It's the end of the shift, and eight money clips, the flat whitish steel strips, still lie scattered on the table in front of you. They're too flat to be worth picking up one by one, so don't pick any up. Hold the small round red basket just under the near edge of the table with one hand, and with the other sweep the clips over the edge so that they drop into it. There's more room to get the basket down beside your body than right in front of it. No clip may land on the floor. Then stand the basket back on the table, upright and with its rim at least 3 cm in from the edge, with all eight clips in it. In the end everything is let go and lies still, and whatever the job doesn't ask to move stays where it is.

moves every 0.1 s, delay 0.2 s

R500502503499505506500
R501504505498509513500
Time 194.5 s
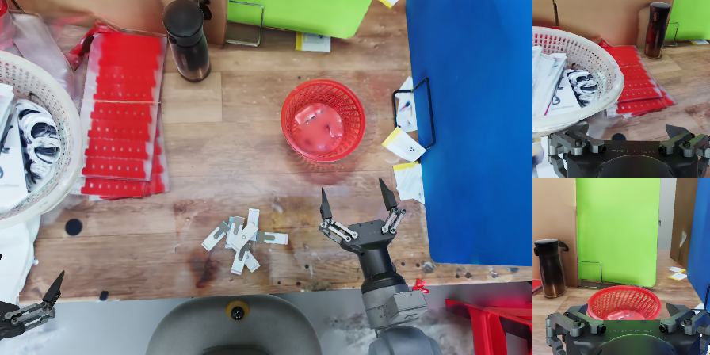C578 R554677286485528595599502515104e570658123 L423682250521558578597498476104e439644107

R499506506497510516492e491505505
R501507507497511515492e499505506
R498506507497509514490
R499506507496510515494
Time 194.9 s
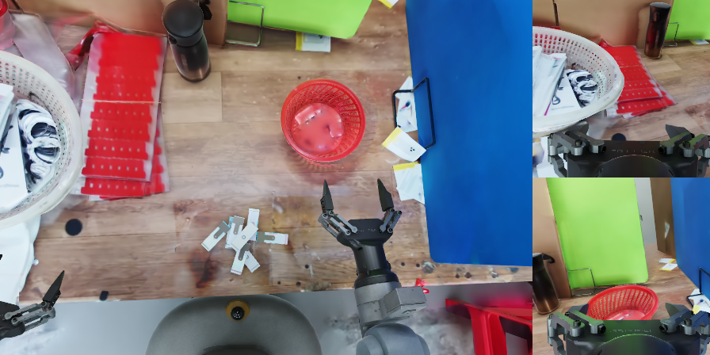C578 R555680288492528596598521502098e566659125 L423682250521558578597498476104e439644107

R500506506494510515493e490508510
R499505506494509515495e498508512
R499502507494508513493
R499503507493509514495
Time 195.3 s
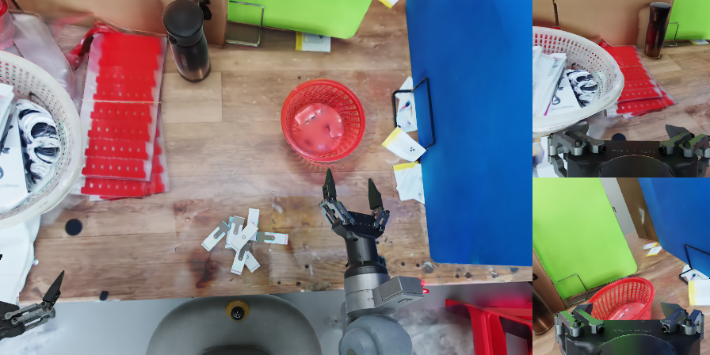C578 R556683290499535594590542485089e560663129 L423682250521558578597498476104e439644107

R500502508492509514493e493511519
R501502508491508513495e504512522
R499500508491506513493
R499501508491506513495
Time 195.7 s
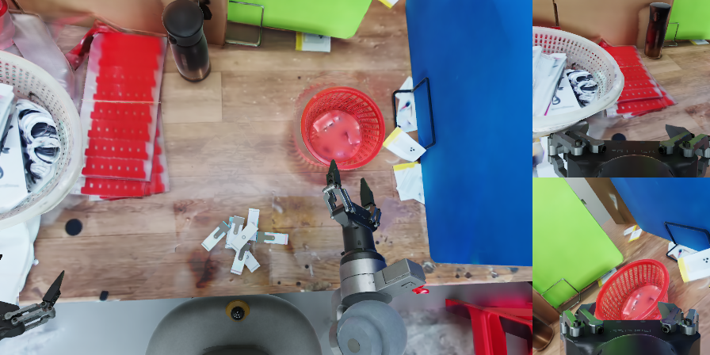C578 R556686292503548588576556467081e556667136 L423682250521558578597498476104e439644107

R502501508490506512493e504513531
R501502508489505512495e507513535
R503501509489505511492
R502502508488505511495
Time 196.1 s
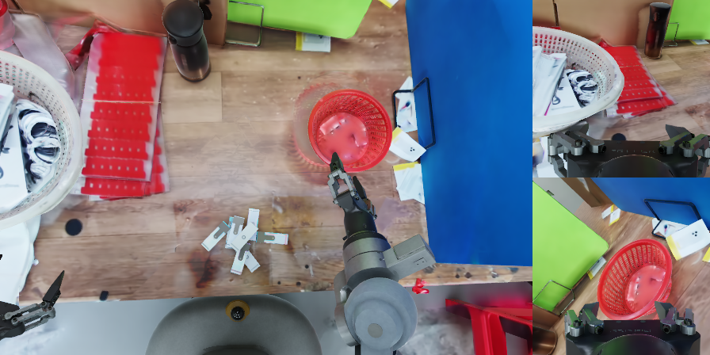C578 R555688294499561579561563452074e556672149 L423682250521558578597498476104e439644107

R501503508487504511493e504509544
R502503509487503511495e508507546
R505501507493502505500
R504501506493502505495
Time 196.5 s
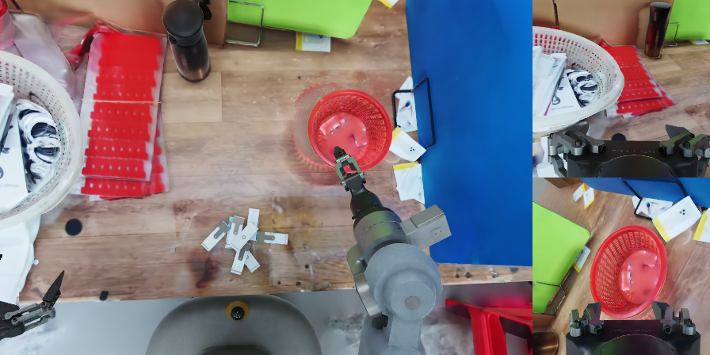C578 R555690297491575565546561436065e557676166 L423682250521558578597498476104e439644107

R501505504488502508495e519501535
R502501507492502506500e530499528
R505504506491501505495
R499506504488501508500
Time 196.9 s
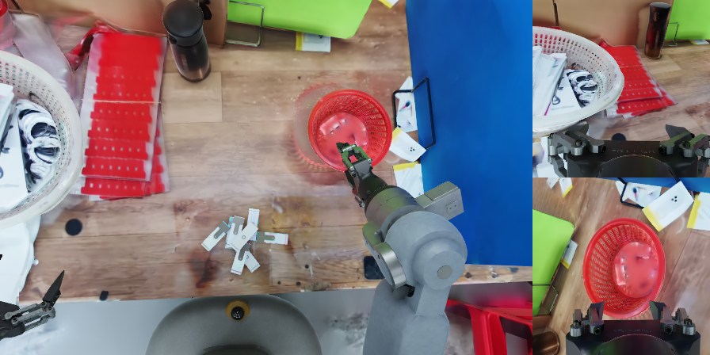C578 R555692298483582555538557427060e571674179 L423682250521558578597498476104e439644107

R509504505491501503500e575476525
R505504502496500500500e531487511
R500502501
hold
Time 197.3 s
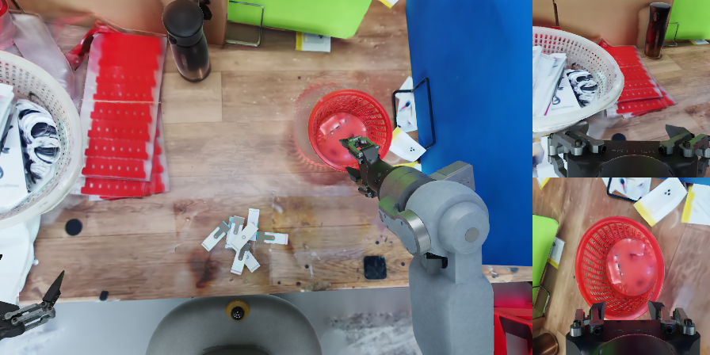C578 R556693299479586547534551421057e590670185 L423682250521558578597498476104e439644107

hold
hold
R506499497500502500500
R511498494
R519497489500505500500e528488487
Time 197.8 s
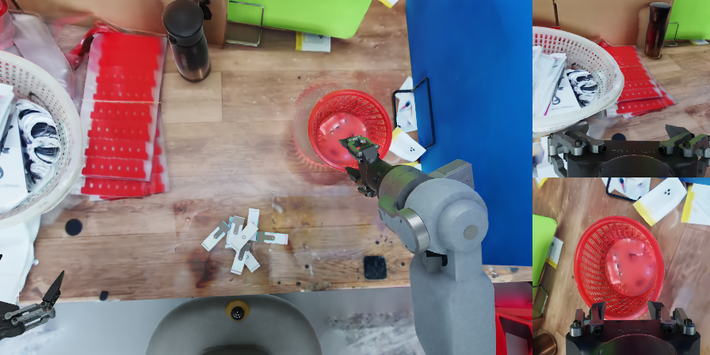C578 R556693299479586547533551421057e593668184 L423682250521558578597498476104e439644107

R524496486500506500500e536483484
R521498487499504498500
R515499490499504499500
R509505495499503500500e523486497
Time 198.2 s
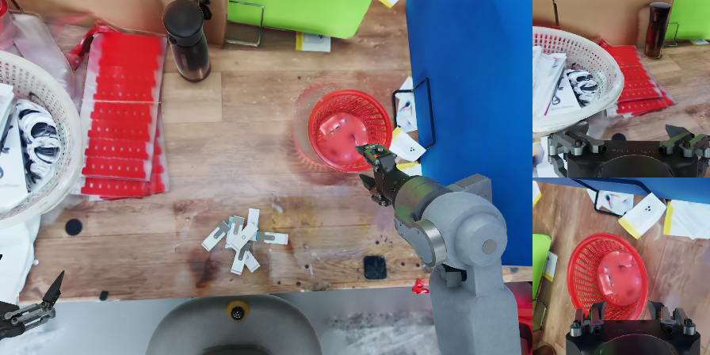C578 R565692294483586548527551418057e602664180 L423682250521558578597498476104e439644107

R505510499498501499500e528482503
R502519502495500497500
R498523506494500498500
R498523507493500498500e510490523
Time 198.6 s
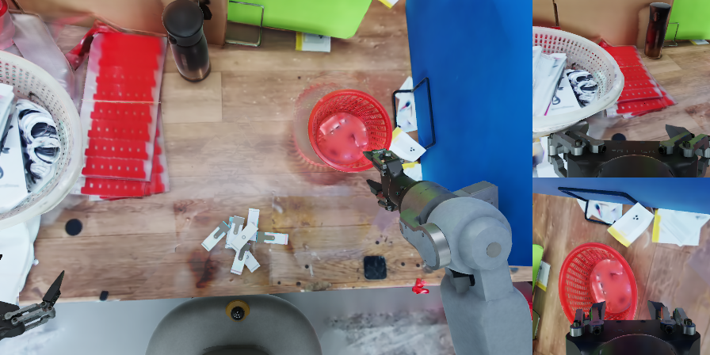C578 R567696294486588545527548416057e608660181 L423682250521558578597498476104e439644107

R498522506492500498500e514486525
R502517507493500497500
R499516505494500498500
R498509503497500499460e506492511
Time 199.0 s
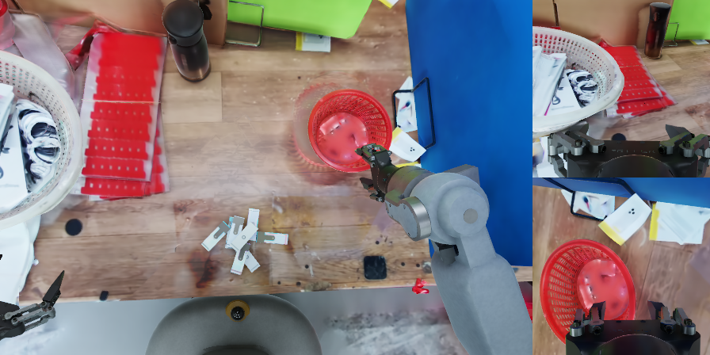C578 R566705297488593535528537411057e611657189 L423682250521558578597498476104e439644107

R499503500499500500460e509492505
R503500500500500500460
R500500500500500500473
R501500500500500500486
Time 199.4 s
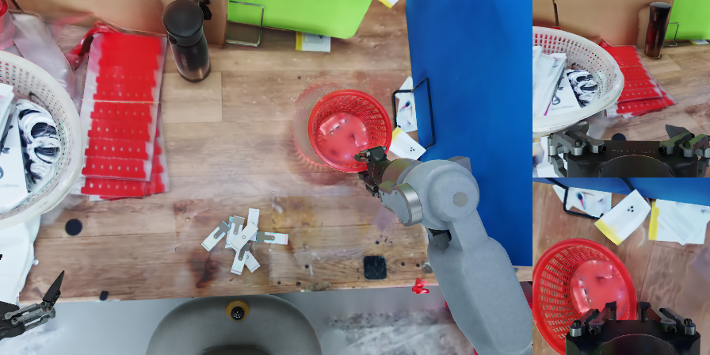C578 R566706297489593534528536411011e612655192 L423682250521558578597498476104e439644107

R500500500500500500493
R500500499500500500493
R500500499500500500493
hold
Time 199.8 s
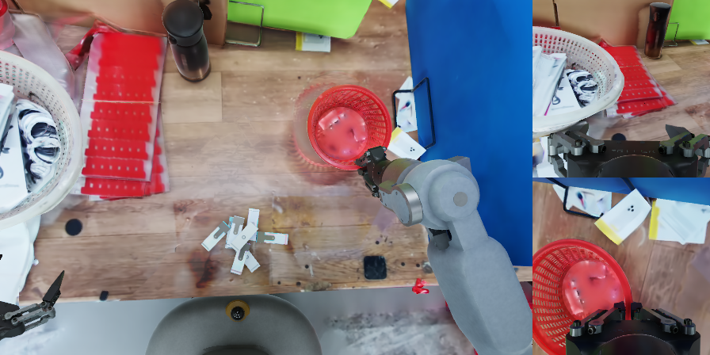C578 R566706297489593534528536411008e613655191 L423682250521558578597498476104e438644107

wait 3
R499493497503500501493 L506501502499500498500
R498487493506500502493 L511501503497500496500
R495487482506497502493e524482477 L519501506496501493500e475496503
R493490473504493502493e530475475 L523501508495502491500e461489502
R492496457502488500493 L524505505493502491500
R488499446501485500493 L523505505494501492500
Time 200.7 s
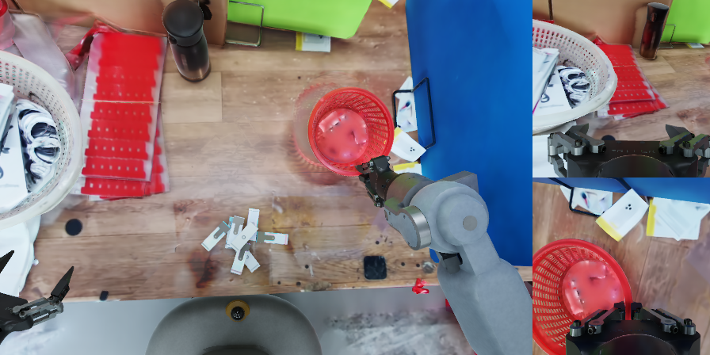C578 R565702291485590540530543415008e619649182 L429682252527560575596487475104e429642109

R486500437500482500493 L524507502493502492500
R487498434500481500493e529454459 L524505504493502491500e446474517
R489499432499481500493e527446461 L522506504493502492500e452479521
R490500431499481500493 L522506504493502492500
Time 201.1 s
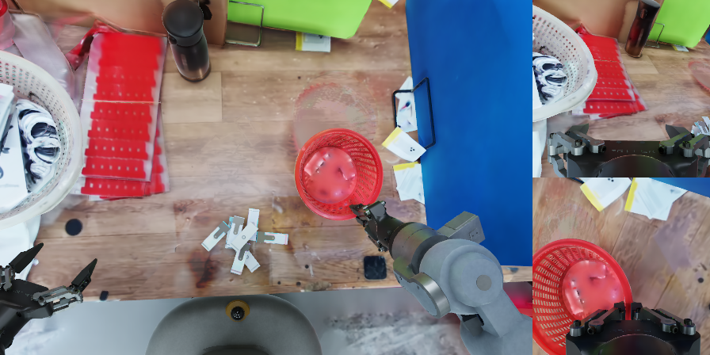C578 R560701267475590537550544426008e630634166 L439683255537562569593472476104e408633113

R496501430499481499493 L522505505494501491500
R503501429499481499493 L521504507494501491500
R512501432498482499493 L521505506494501491500e472494526
R519502435497484499493 L520504507494501492500e476496526
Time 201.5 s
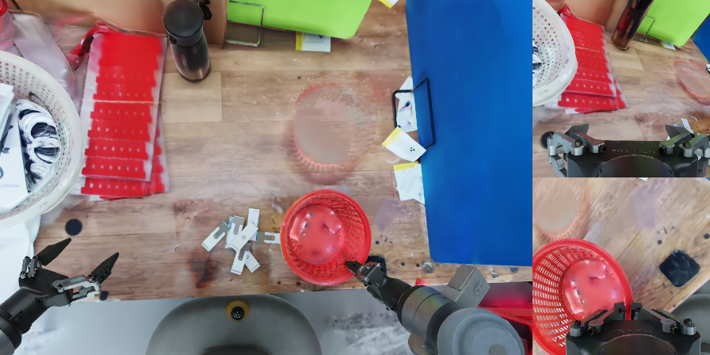C578 R558701237466590527572544446008e634611144 L450685258548563561587456478104e393629123

R525501443498487499493 L520505506494501492500
R527501448498489499493 L521504507494502491500
R523506457498491498493e485459473 L521504506494501491500e480496528
R520511464498493498493e496459491 L519503507494501492500e478492530
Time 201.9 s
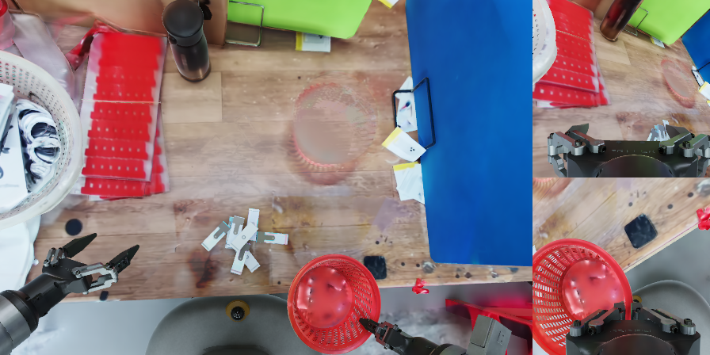C578 R566701216462591518582542461008e627599125 L458686259556562555581444481104e386629132

R513520470498496497493 L520504506494502491500
R509527477498500496493 L519504508494501491500
R503533481497502497493e518492523 L520505507494501491500e485496530
R502538485497502497493e526495537 L521503508494501491500e483492532
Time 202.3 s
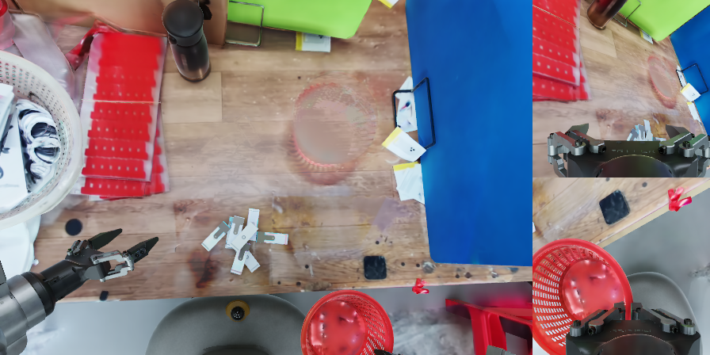C578 R572708204466593514586537466008e626590123 L467687262565558549572432485104e381629144

R502543484496501496493 L519505506494501492500
R502545488497502495493 L520504507494500492500
R502542494498502495493 L521504507494501491500e497507525
R501539497498502496493 L521503508494501491500e495504527
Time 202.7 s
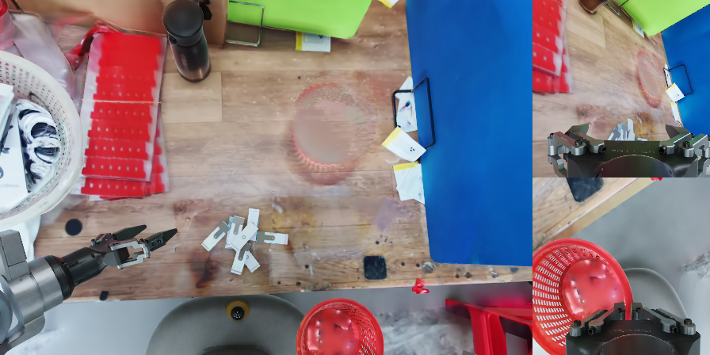C578 R572727199472595512587530461008e633595134 L478688265574552542560421492104e378632155

R496529503498501497493 L518505509494501492500
R491521507499501498493 L521504508494501491500
R478509517 L521504508494500491500e504512521
R469502521500502500493 L522504508494501491500e501507524
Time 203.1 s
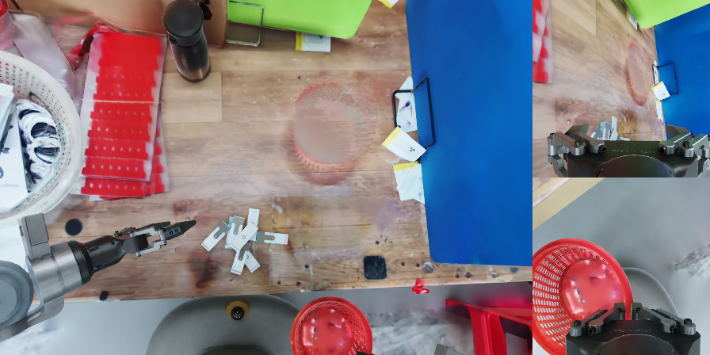C578 R570737200476597510587526459008e634606139 L485689267581546537551414498104e379637162

R459496526 L521505508494501492500
R454496526 L523505509494501491500
R449495523501498501493 L523507509494501492500e509513521
R445494520501496501493 L521509510495500493500e506509524
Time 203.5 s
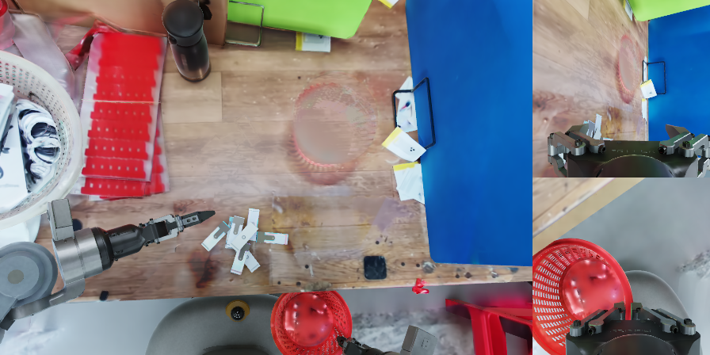C578 R555737210478597510587524458008e626627140 L497690270587537531537407506104e383644171

R445494515501494502493 L517512510497500496500
R447494512501492502493 L515515509
R460496507500494501493e482531520 L510514507e502501517
R471498505500496501493e490520520 L507512506e496495519
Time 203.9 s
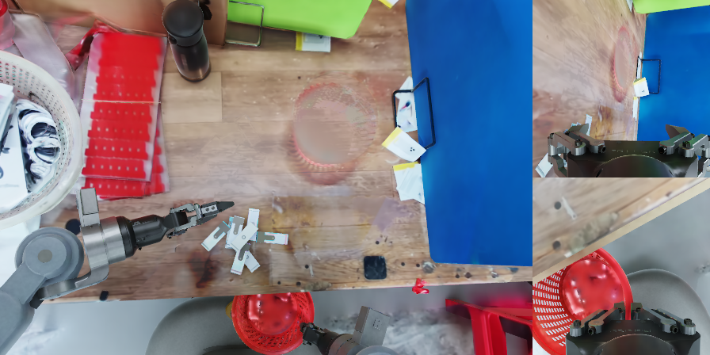C578 R536735215476597508590525465008e617643143 L503694274589533530532406510104e386647177

R487500503 L502507504
R494500501 L501503501
hold
hold
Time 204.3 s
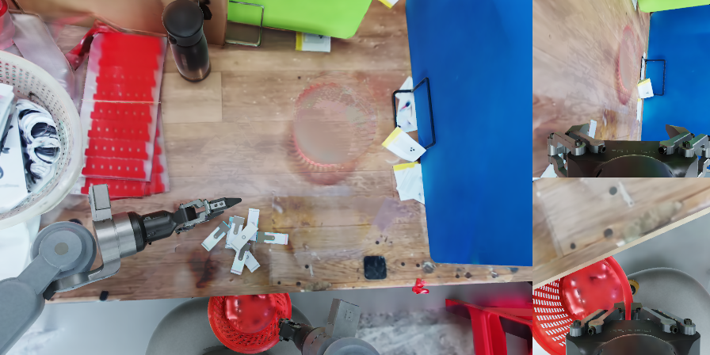C578 R529735216475597508591526468008e613650148 L505697275589534530532406510104e387648181

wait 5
L501500503500498499500
L501500506500497499500
L501500505500497500500e495493508
L501500506500497500500e492490510
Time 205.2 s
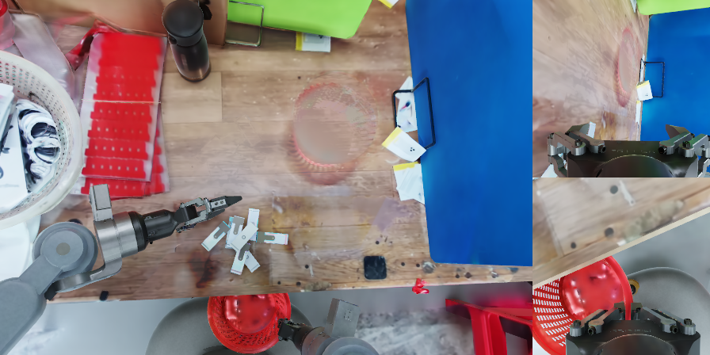C578 R529735216475597508591526468008e613650148 L506697277589533533531406511104e386647182

L502499504500497500500
L502499504
hold
Le498497503
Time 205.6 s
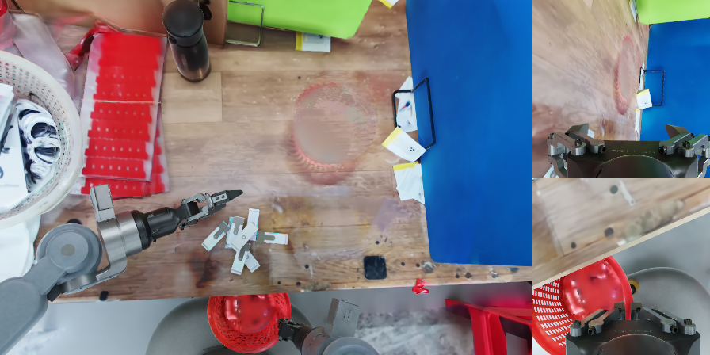C578 R529735216475597508591526468008e613650148 L506697279587533536531406512104e385646184

Le497496502
hold
hold
L499503500
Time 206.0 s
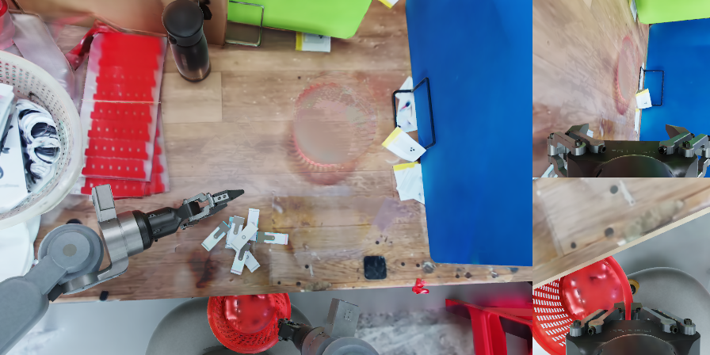C578 R529735216475597508591526468008e613650148 L506697279587533536531406512104e385646185

L499505500
L500507499
L501505498
L501506498e496494507
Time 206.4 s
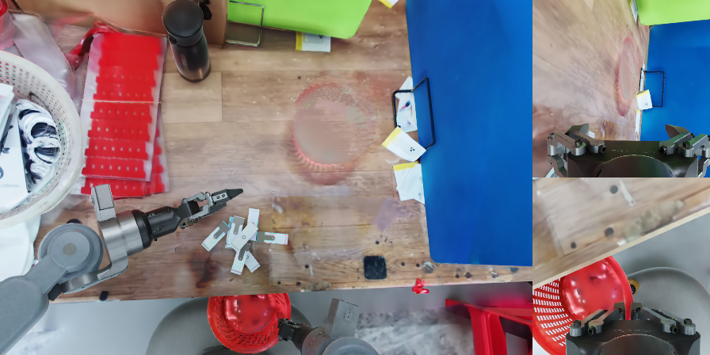C578 R529735216475597508591526468008e613650148 L506698279587533536531406512104e385645185

L501506498e495493508
L499507500
L499504500
L500505500
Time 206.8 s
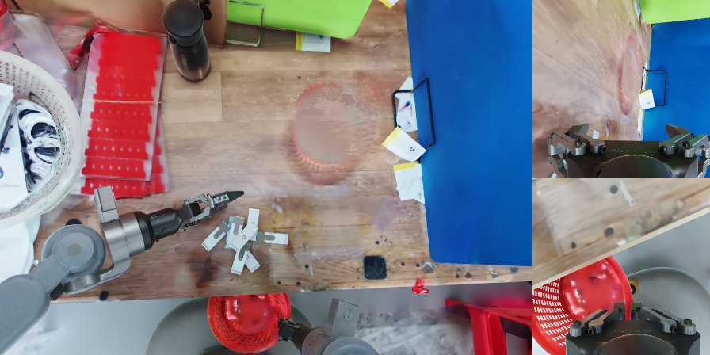C578 R529735216475597508591526468008e613650148 L506700279587533536531406512104e385645187

L501505500
L501506499e498496506
L500506499e497495507
L499506500
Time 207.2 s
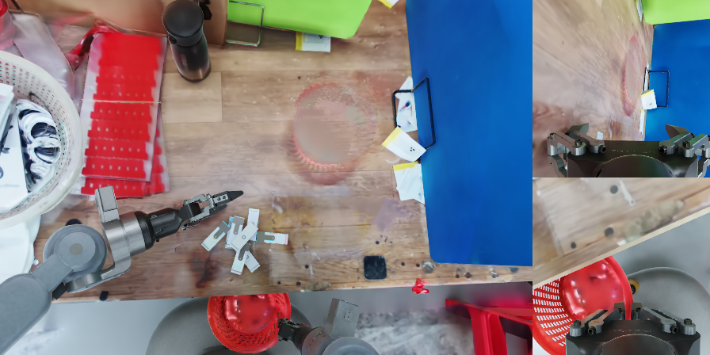C578 R529735216475597508591526468008e613650148 L507702279587533536530405512104e385645187

L499505500
L500505500
L500506500
L500507499
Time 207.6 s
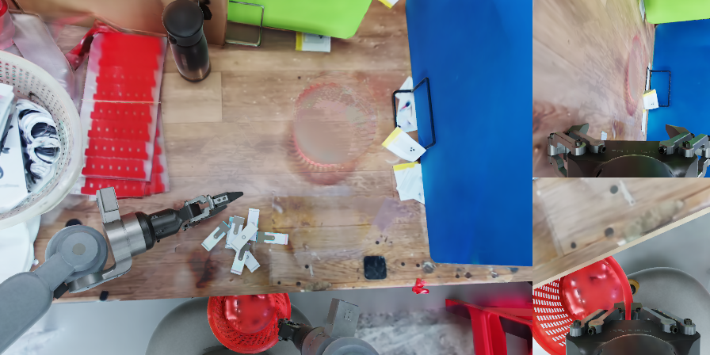C578 R529735216475597508591526468008e613650148 L506703279588532536530405512104e385644189

L500500500500500500500
hold
hold
hold
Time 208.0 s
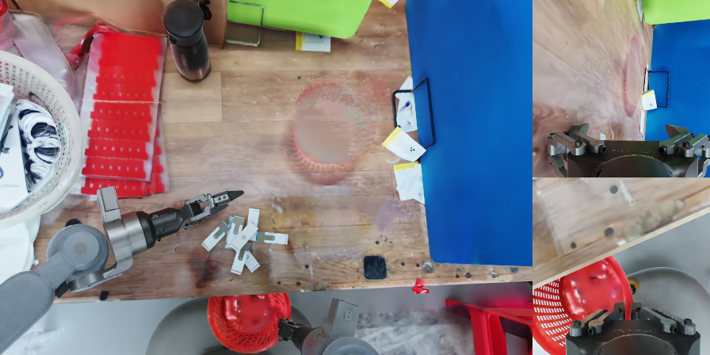C578 R529735216475597508591526468008e613650147 L506703279588532536530405512104e385644189

R503500499500503500493 L499503498
R506500497500506500493 L499504497499500502500
R507499497500507500493 L505504487
R508499497500507499493 L511503476
R506499499501504500493 L516503469
R502499500 L517503468499503500500
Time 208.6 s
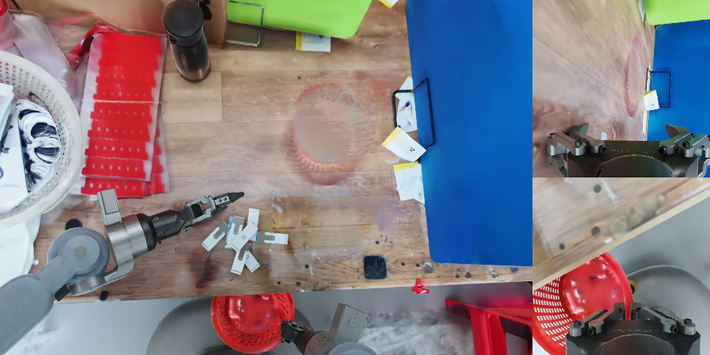C578 R531735215476597510588526459008e613648145 L509703275587533537531406512103e384644187

R502500501 L516503469499503500500
R502500501 L515503470
L516503469499503500500
R502500501 L516503469499503500500
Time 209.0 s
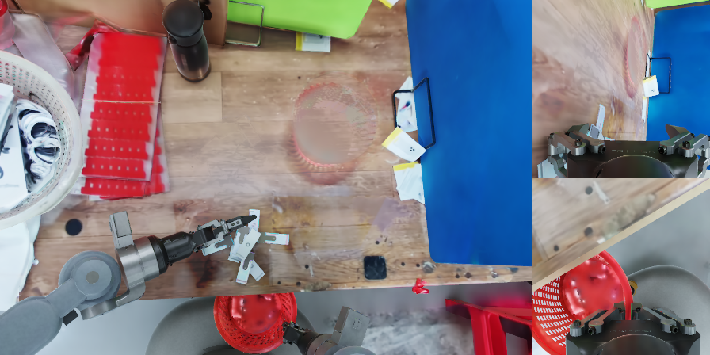C578 R531735214476597510588526459008e614647144 L514703264588533535531406511103e384644184

L513503472499503500500
L513503472498503500500
L511503474
L511503475499503500500
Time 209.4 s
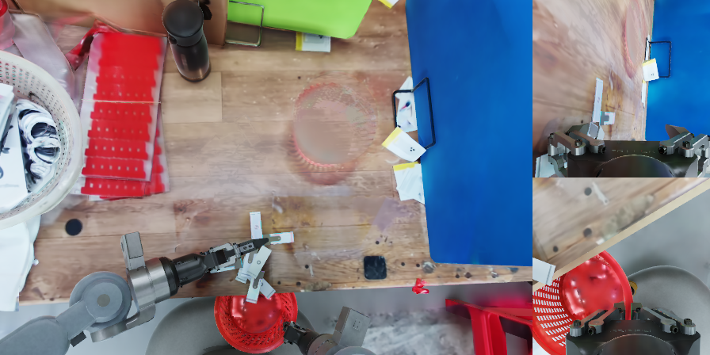C578 R532735215476597510587526459008e614647144 L519703256589533532531406510103e384645181

L510503475499503500500
L509503477499503500500e502504490
L510503476499503500500e503504490
L509503478499503500500
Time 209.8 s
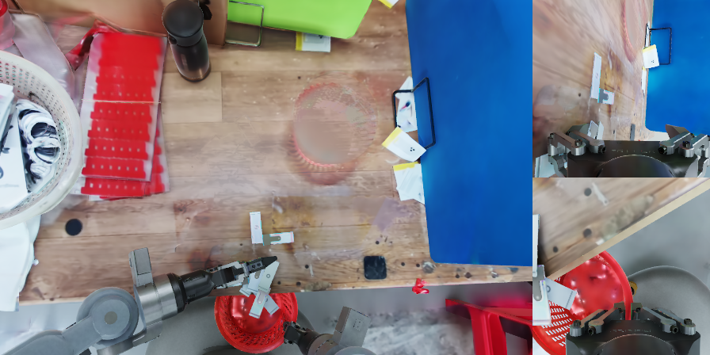C578 R532735215476597510587526459008e614647144 L523703246590533529531406509103e384645179

Re502500505 L507503478
Re502500505 L507504477499503501500
L507504477499503501500
L507503477499503501500
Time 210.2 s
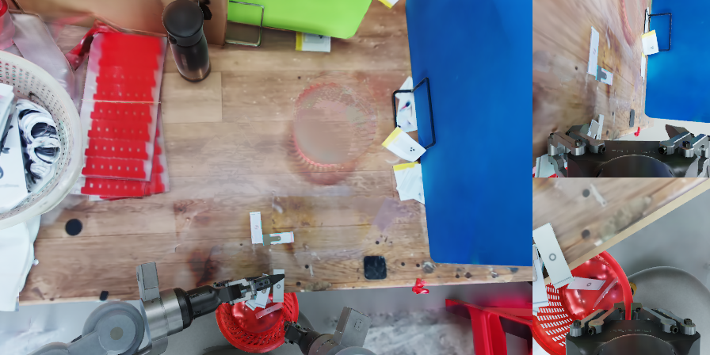C578 R532735215476597511588526459008e614647144 L526703240591533527532406509103e385646176

L507503475499504500500
L506503476499504500500
L503503485
L501497490e500499492
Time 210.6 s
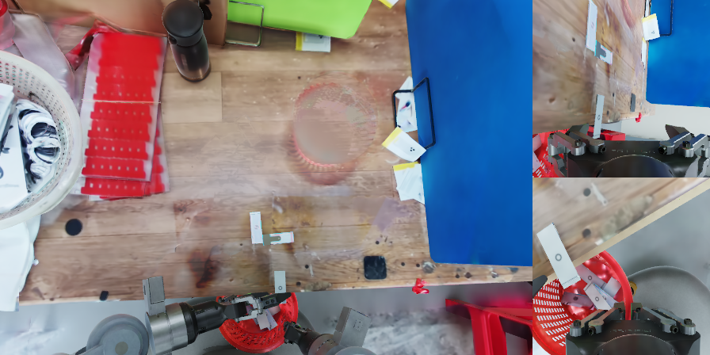C578 R532735215476597510588526459008e615647145 L528704232592533523532406507103e384645175

L501490492e498497491
L501492494
L501492498
L500491500
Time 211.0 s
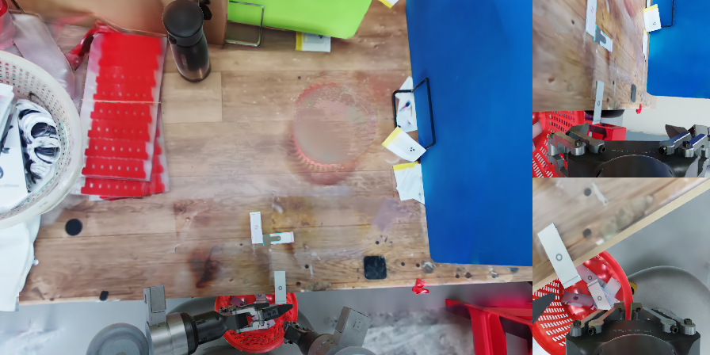C578 R532735215476597510587526459008e615647145 L529702228592534521533406508103e384645173

L501490500
L501492500
L500492500
L500492500
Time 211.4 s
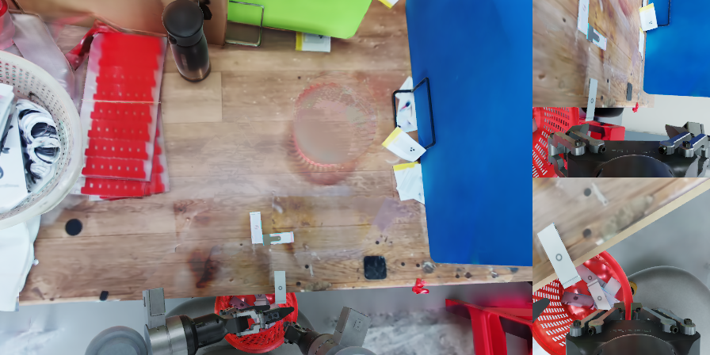C578 R532735215476597510587526459008e615647145 L529700228592534521533406508103e383644173

L500493500
L500494501
L500496501
L500498501
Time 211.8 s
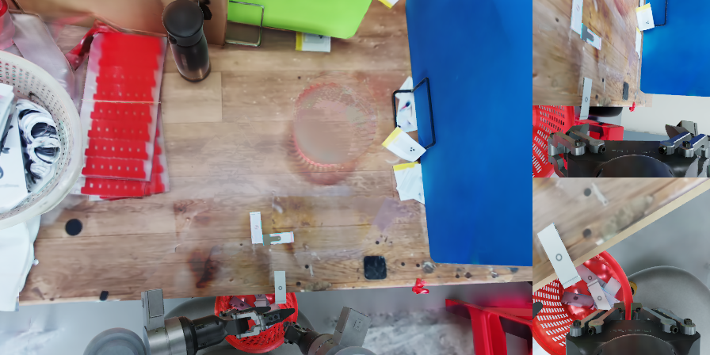C578 R532735215476597510587526459008e615647145 L529697227592534521533406508103e382643173

hold
hold
R501500500 L501499509
R501500500 L502499517500501500500
R503500500 L504500531501502500500
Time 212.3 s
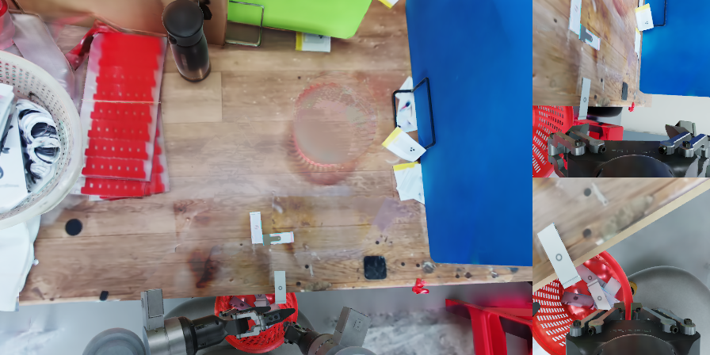C578 R532735215476597510587526459008e615647145 L529697228592534521533406508103e383644174

R504500500500501499493 L504501542501503500500
R505500500 L505502555501503500500
R505500499 L505502563501504501500
R507500500500501500493 L505503566501504501500
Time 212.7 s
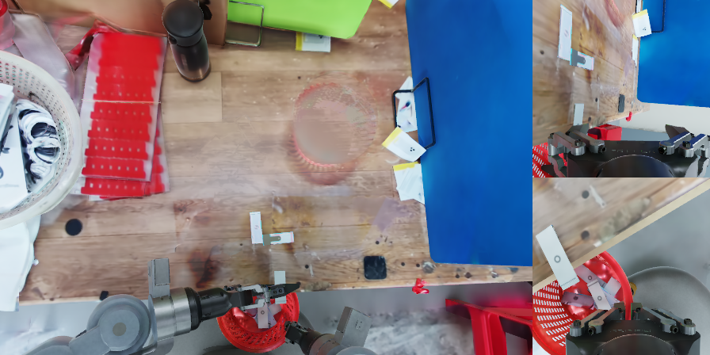C578 R533735215476597511587526459008e615646145 L532697243593533517532406507103e388649183

R507500500 L505503568501503501500
R507500499 L504504562500503501500
R506500499499501500493 L503503557501503500500
R506500499 L501507544e513492540
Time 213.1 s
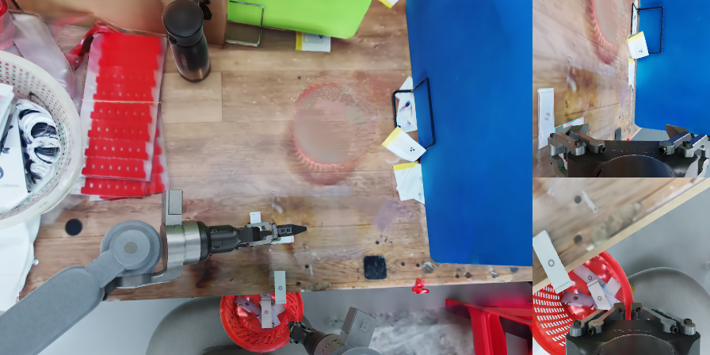C578 R535735215476597511587526458008e617644144 L536697271594533510533406504103e398653201

R507501500500501499493 L501510532500501501500e507488535
R506501500 L500516516
R505500500 L500517508
R504500500500501500493 L499517501e500493512
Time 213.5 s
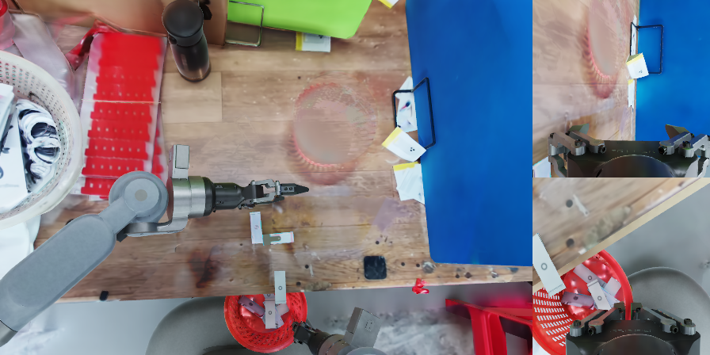C578 R537735215477597511587525457008e618643144 L536700282594533509533406502103e403652213

R503500499 L500513500e497489514
R502500499 L500507489
L501504477500499501500
L503503467
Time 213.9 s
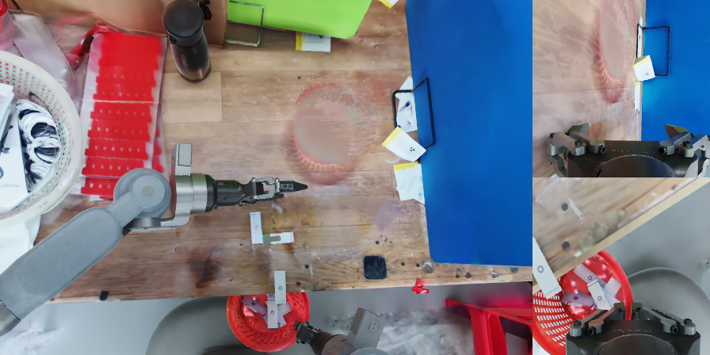C578 R538735214477597511586526456008e619642144 L536703281594533510533406503103e402650214

L505503463499500500500e486493491
L505503464e486491494
L504503463
L504503464
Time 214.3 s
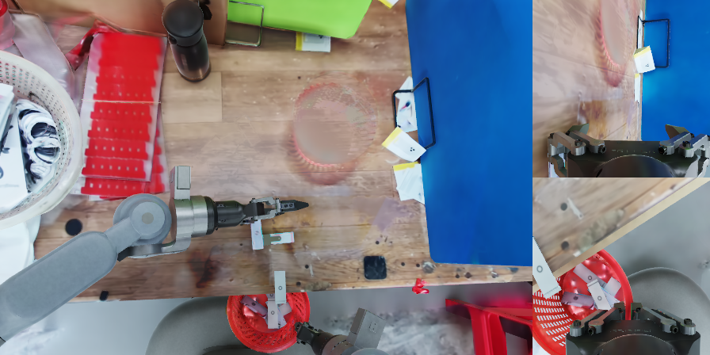C578 R538735214477597511586525456008e619642144 L537703271594533512533406503103e398649210

L503503464
L502503466
L502503467499503501500
L502503469499503501500
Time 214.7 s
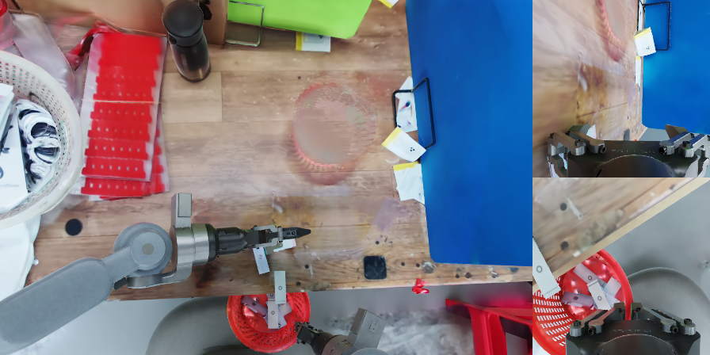C578 R538735214477597511586525456008e619642144 L538703257594533511533406503103e394647206

L501503471
L500503472499502500500
L500503473499503500500
L500504475
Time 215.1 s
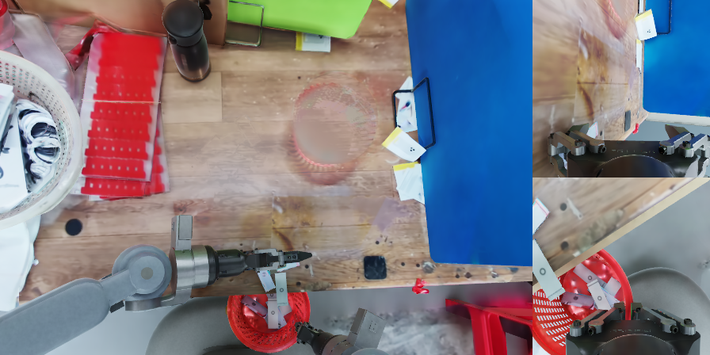C578 R538735214477597511586525456008e619642144 L538703247594533509533406503103e391647202

L499504475500503501500
L498504474500503501500
L498503476499503500500
L498503475499503500500
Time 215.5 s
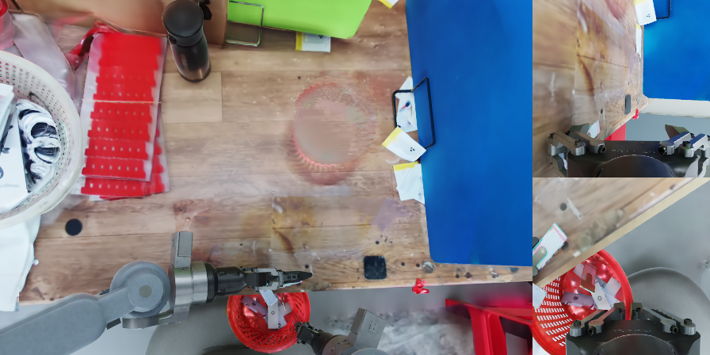C578 R538735214477597511586525456008e619642144 L537703239594533506533406501103e389646199

L497504475499503501500
L497504475499503501500
L497504476499504501500
L498499480
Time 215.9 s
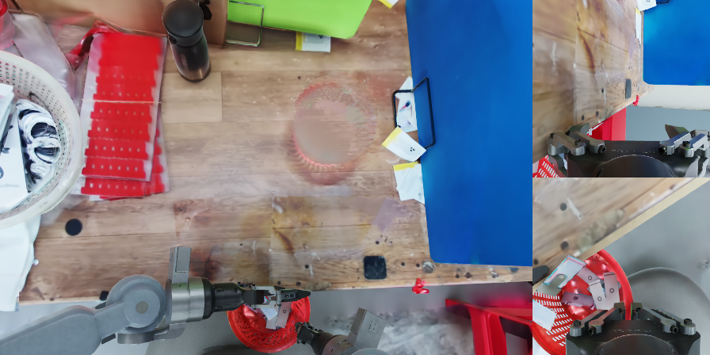C578 R538735214477597511586525456008e619642144 L536703232594533503533406500103e387644197

L499494485
L501483491
L502476494
L502482498
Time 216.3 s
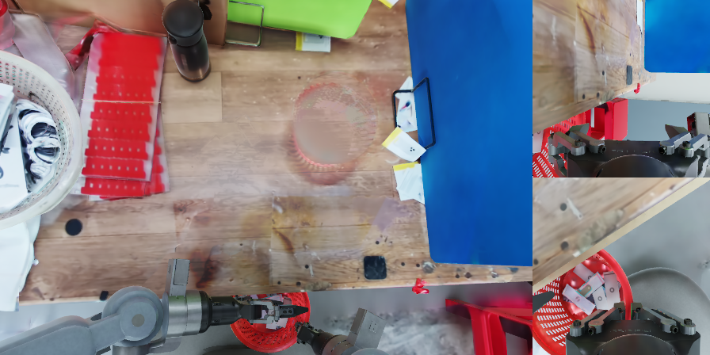C578 R538735214477597511586525456008e619642144 L535701226594534500534406501103e385643196

L501492500
hold
hold
hold
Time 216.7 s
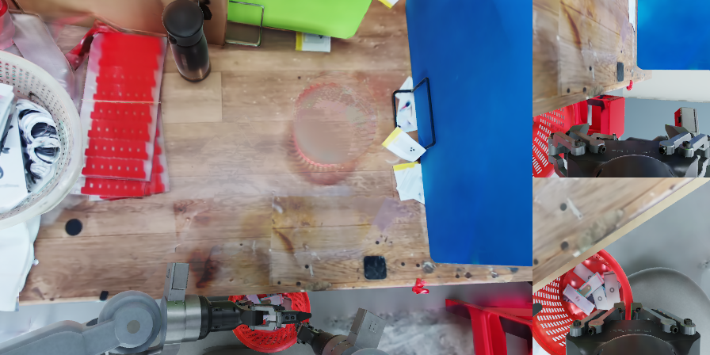C578 R538735214477597511586525456008e620640144 L536697226594534500534406500103e383640195

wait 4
R509502500 L495497500
R517503499 L489495500500499500500
R532505494 L481490501
R540506489 L476487500500498499500
R546507482 L473486500
R545506476499499499493 L473486499500498500500
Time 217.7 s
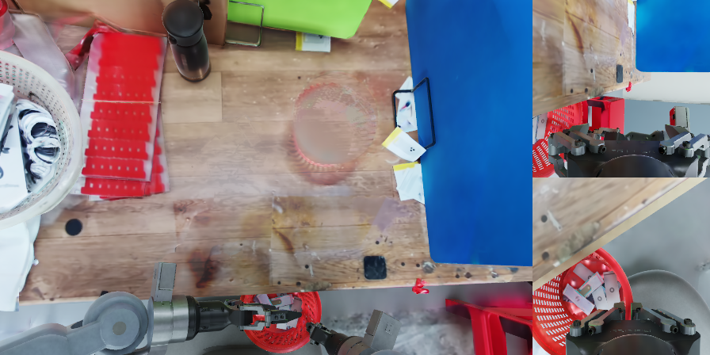C578 R549736213476596511586526456008e626630144 L528693227594533502533406501103e379634193

R542506472499498499493 L479489499
R540505473499498499493 L486492498
R532499477499498499493e513459507 L494496498
R525494483499498500493e509464507 L499499499
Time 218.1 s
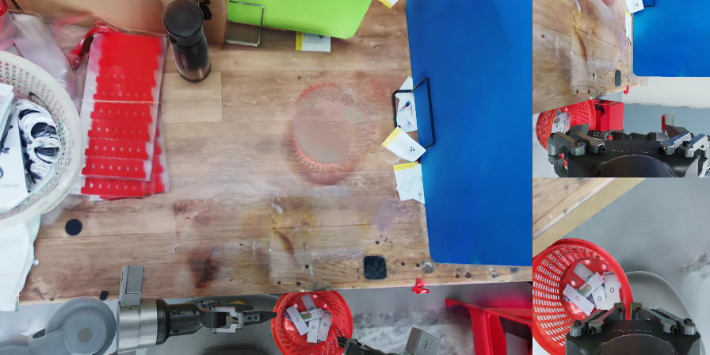C578 R567737203476596511587527459008e636608146 L519689227594534504534406501103e374626189

R513482490500498502493
R507473495501498502493
R499464499501498503493
R498460500501498504493
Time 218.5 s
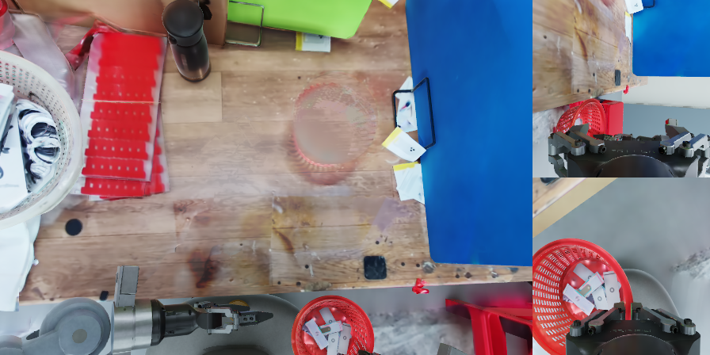C578 R572730200474596512588529461008e638594146 L518689227594534504534406501103e373625188

R498457506501498505493
R500457510502498504493
R499462514502499503493e483490469
R498468513501499503493e487494479
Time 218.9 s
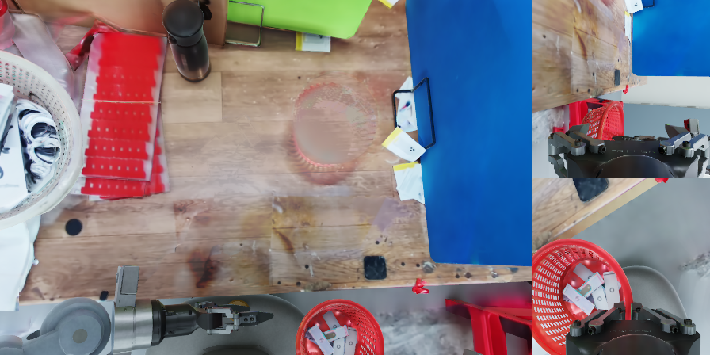C578 R571711203467594512587535465008e633584134 L519689227594533504533406501103e373625188

R497474522501501501493
R496479529501503500493
R493487541500506499493
R492495549499509497493
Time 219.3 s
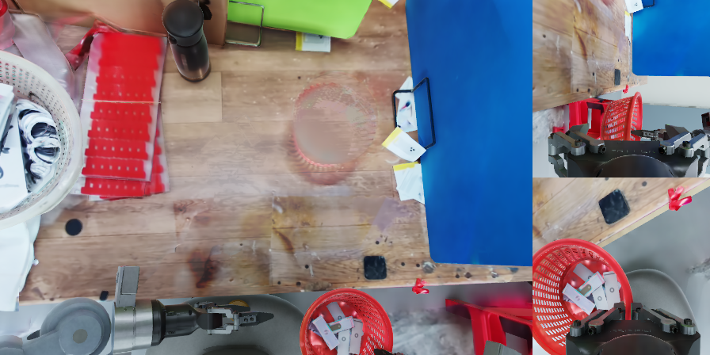C578 R570702210465593513585537464008e633584134 L519689227594533504533406501103e373625188

R491498555499510496493
R491499556498511496493
R492499557498511495493
R493500557498511495493
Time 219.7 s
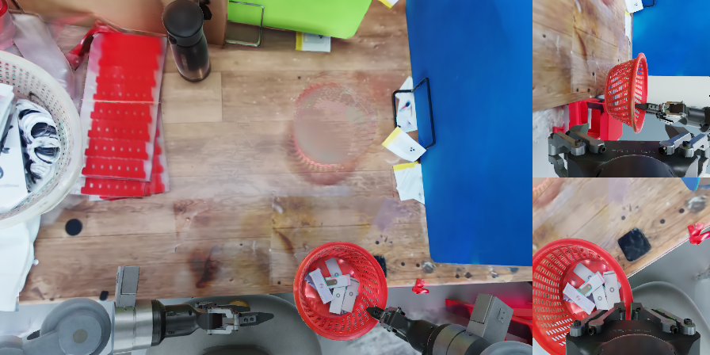C578 R565700235473595516579531447008e641589163 L519689227594533504533406501103e373625188

R495502549499509496493
R497504544499507496493
R499508527499504498493
R501510518501502499493
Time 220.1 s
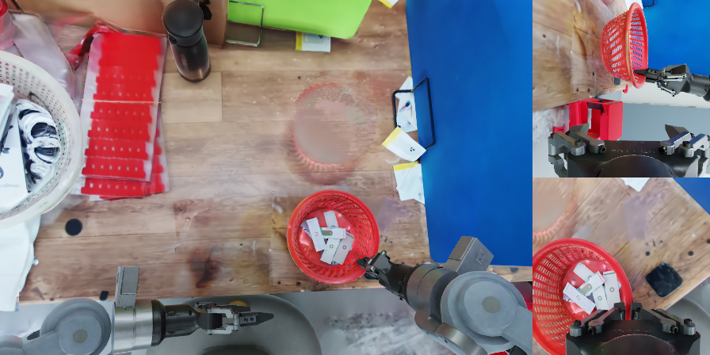C578 R563701253479596516573526437008e643587190 L519689227594533504533406501103e373625188

R503513506
R502512504
R502508502
R502503501 Le499497504
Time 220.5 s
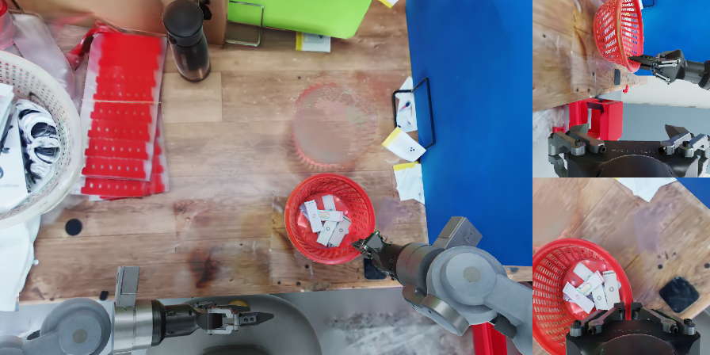C578 R563705256479596517572526436008e641586197 L519689227594533504533406501103e373625189

R502501500 Le499497504
R502501499
R502501500
R502501500
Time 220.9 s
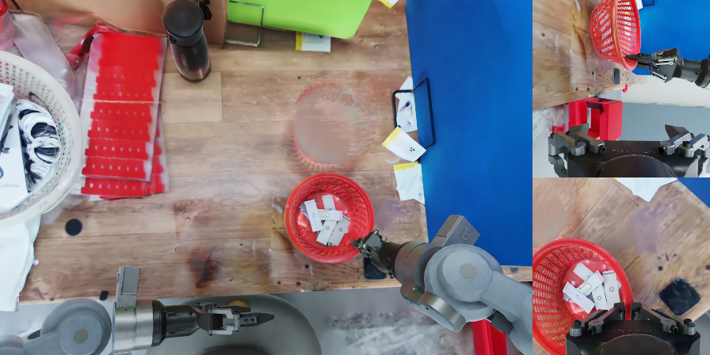C578 R563706256480596517572526436008e641586199 L519688226594533504533406501103e373625189

hold
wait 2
R501501500500500499537
R501501499500500499537
R499500499500500500530
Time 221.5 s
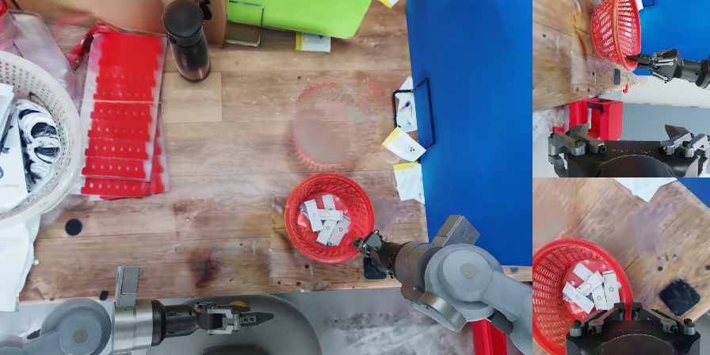C578 R563706256480597517572526436014e641586199 L519689226594533504533406501103e373624189

R499500499500500500511
hold
hold
hold
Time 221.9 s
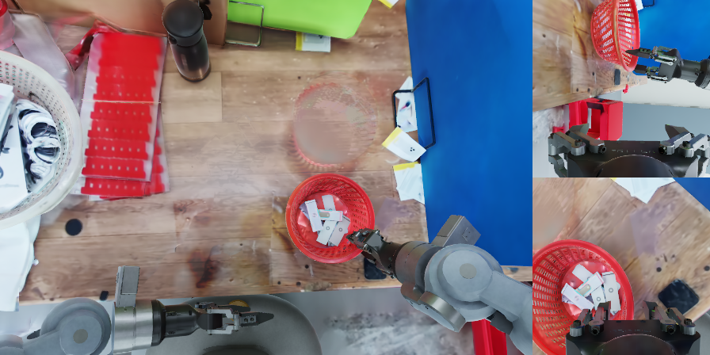C578 R563706256480597517572526436043e641586198 L519689226594533504533406501103e373624190

hold
R502488498
R505476496
R504469496502502502518
R502469494503505503518
R500474492503506503533
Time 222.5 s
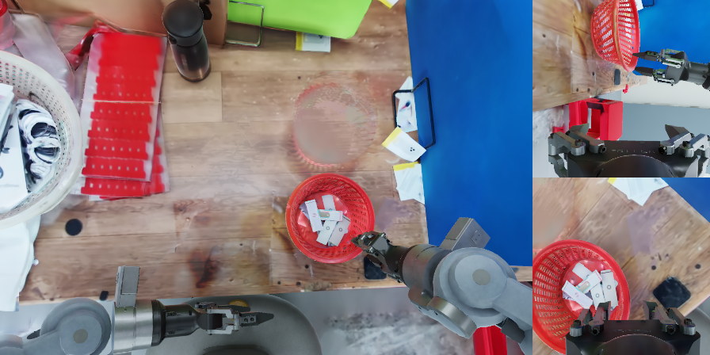C578 R565697254480596518570527434054e643587188 L519689226594533504533406501103e373624190

R499477493503506503525
R500479492503506503536
R500479493504507504525
R499487497503504502515
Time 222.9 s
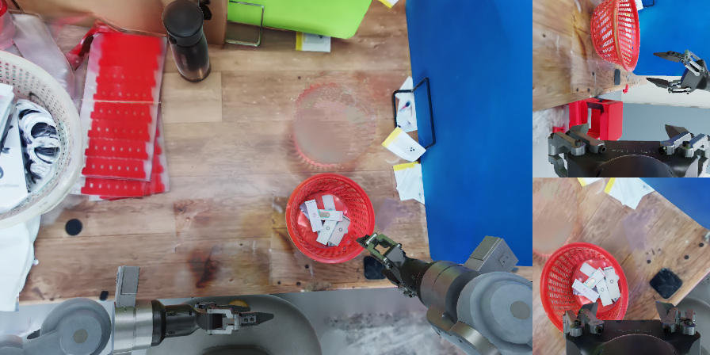C578 R566690250478595522564531430088e644589176 L519689226594533504533406501103e373624190

R499495500
R500498502
R500499502
R500499502
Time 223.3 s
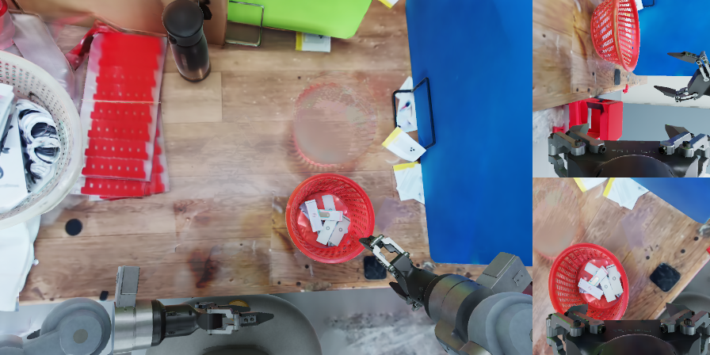C578 R565687249478594525561534428103e644590169 L519689226594533504533406501103e373624190

R500499502
R500499502
hold
hold
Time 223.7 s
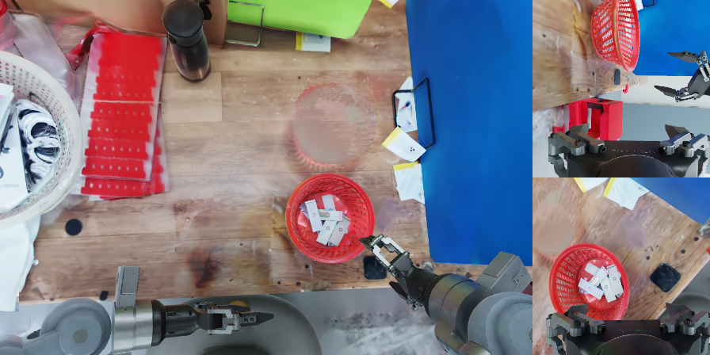C578 R565686249478594525561534428103e644590169 L519689226594533504533406501103e373624190

hold
hold
hold
hold
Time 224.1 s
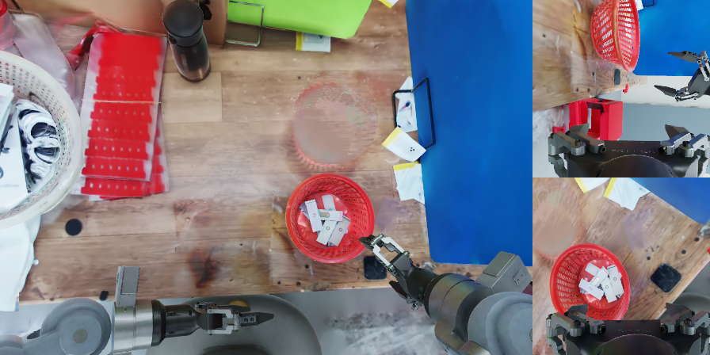C578 R565686249478594525561534428103e644590169 L519689226594533504533406501103e373624190

hold
hold
hold
hold
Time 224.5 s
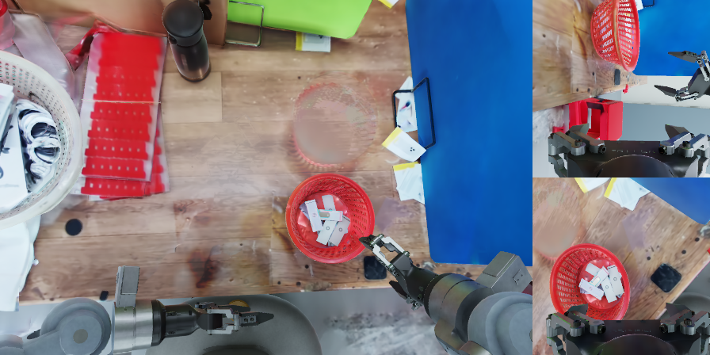C578 R565686249478594525561534428103e644590169 L519689226594533504533406501103e373624190

done
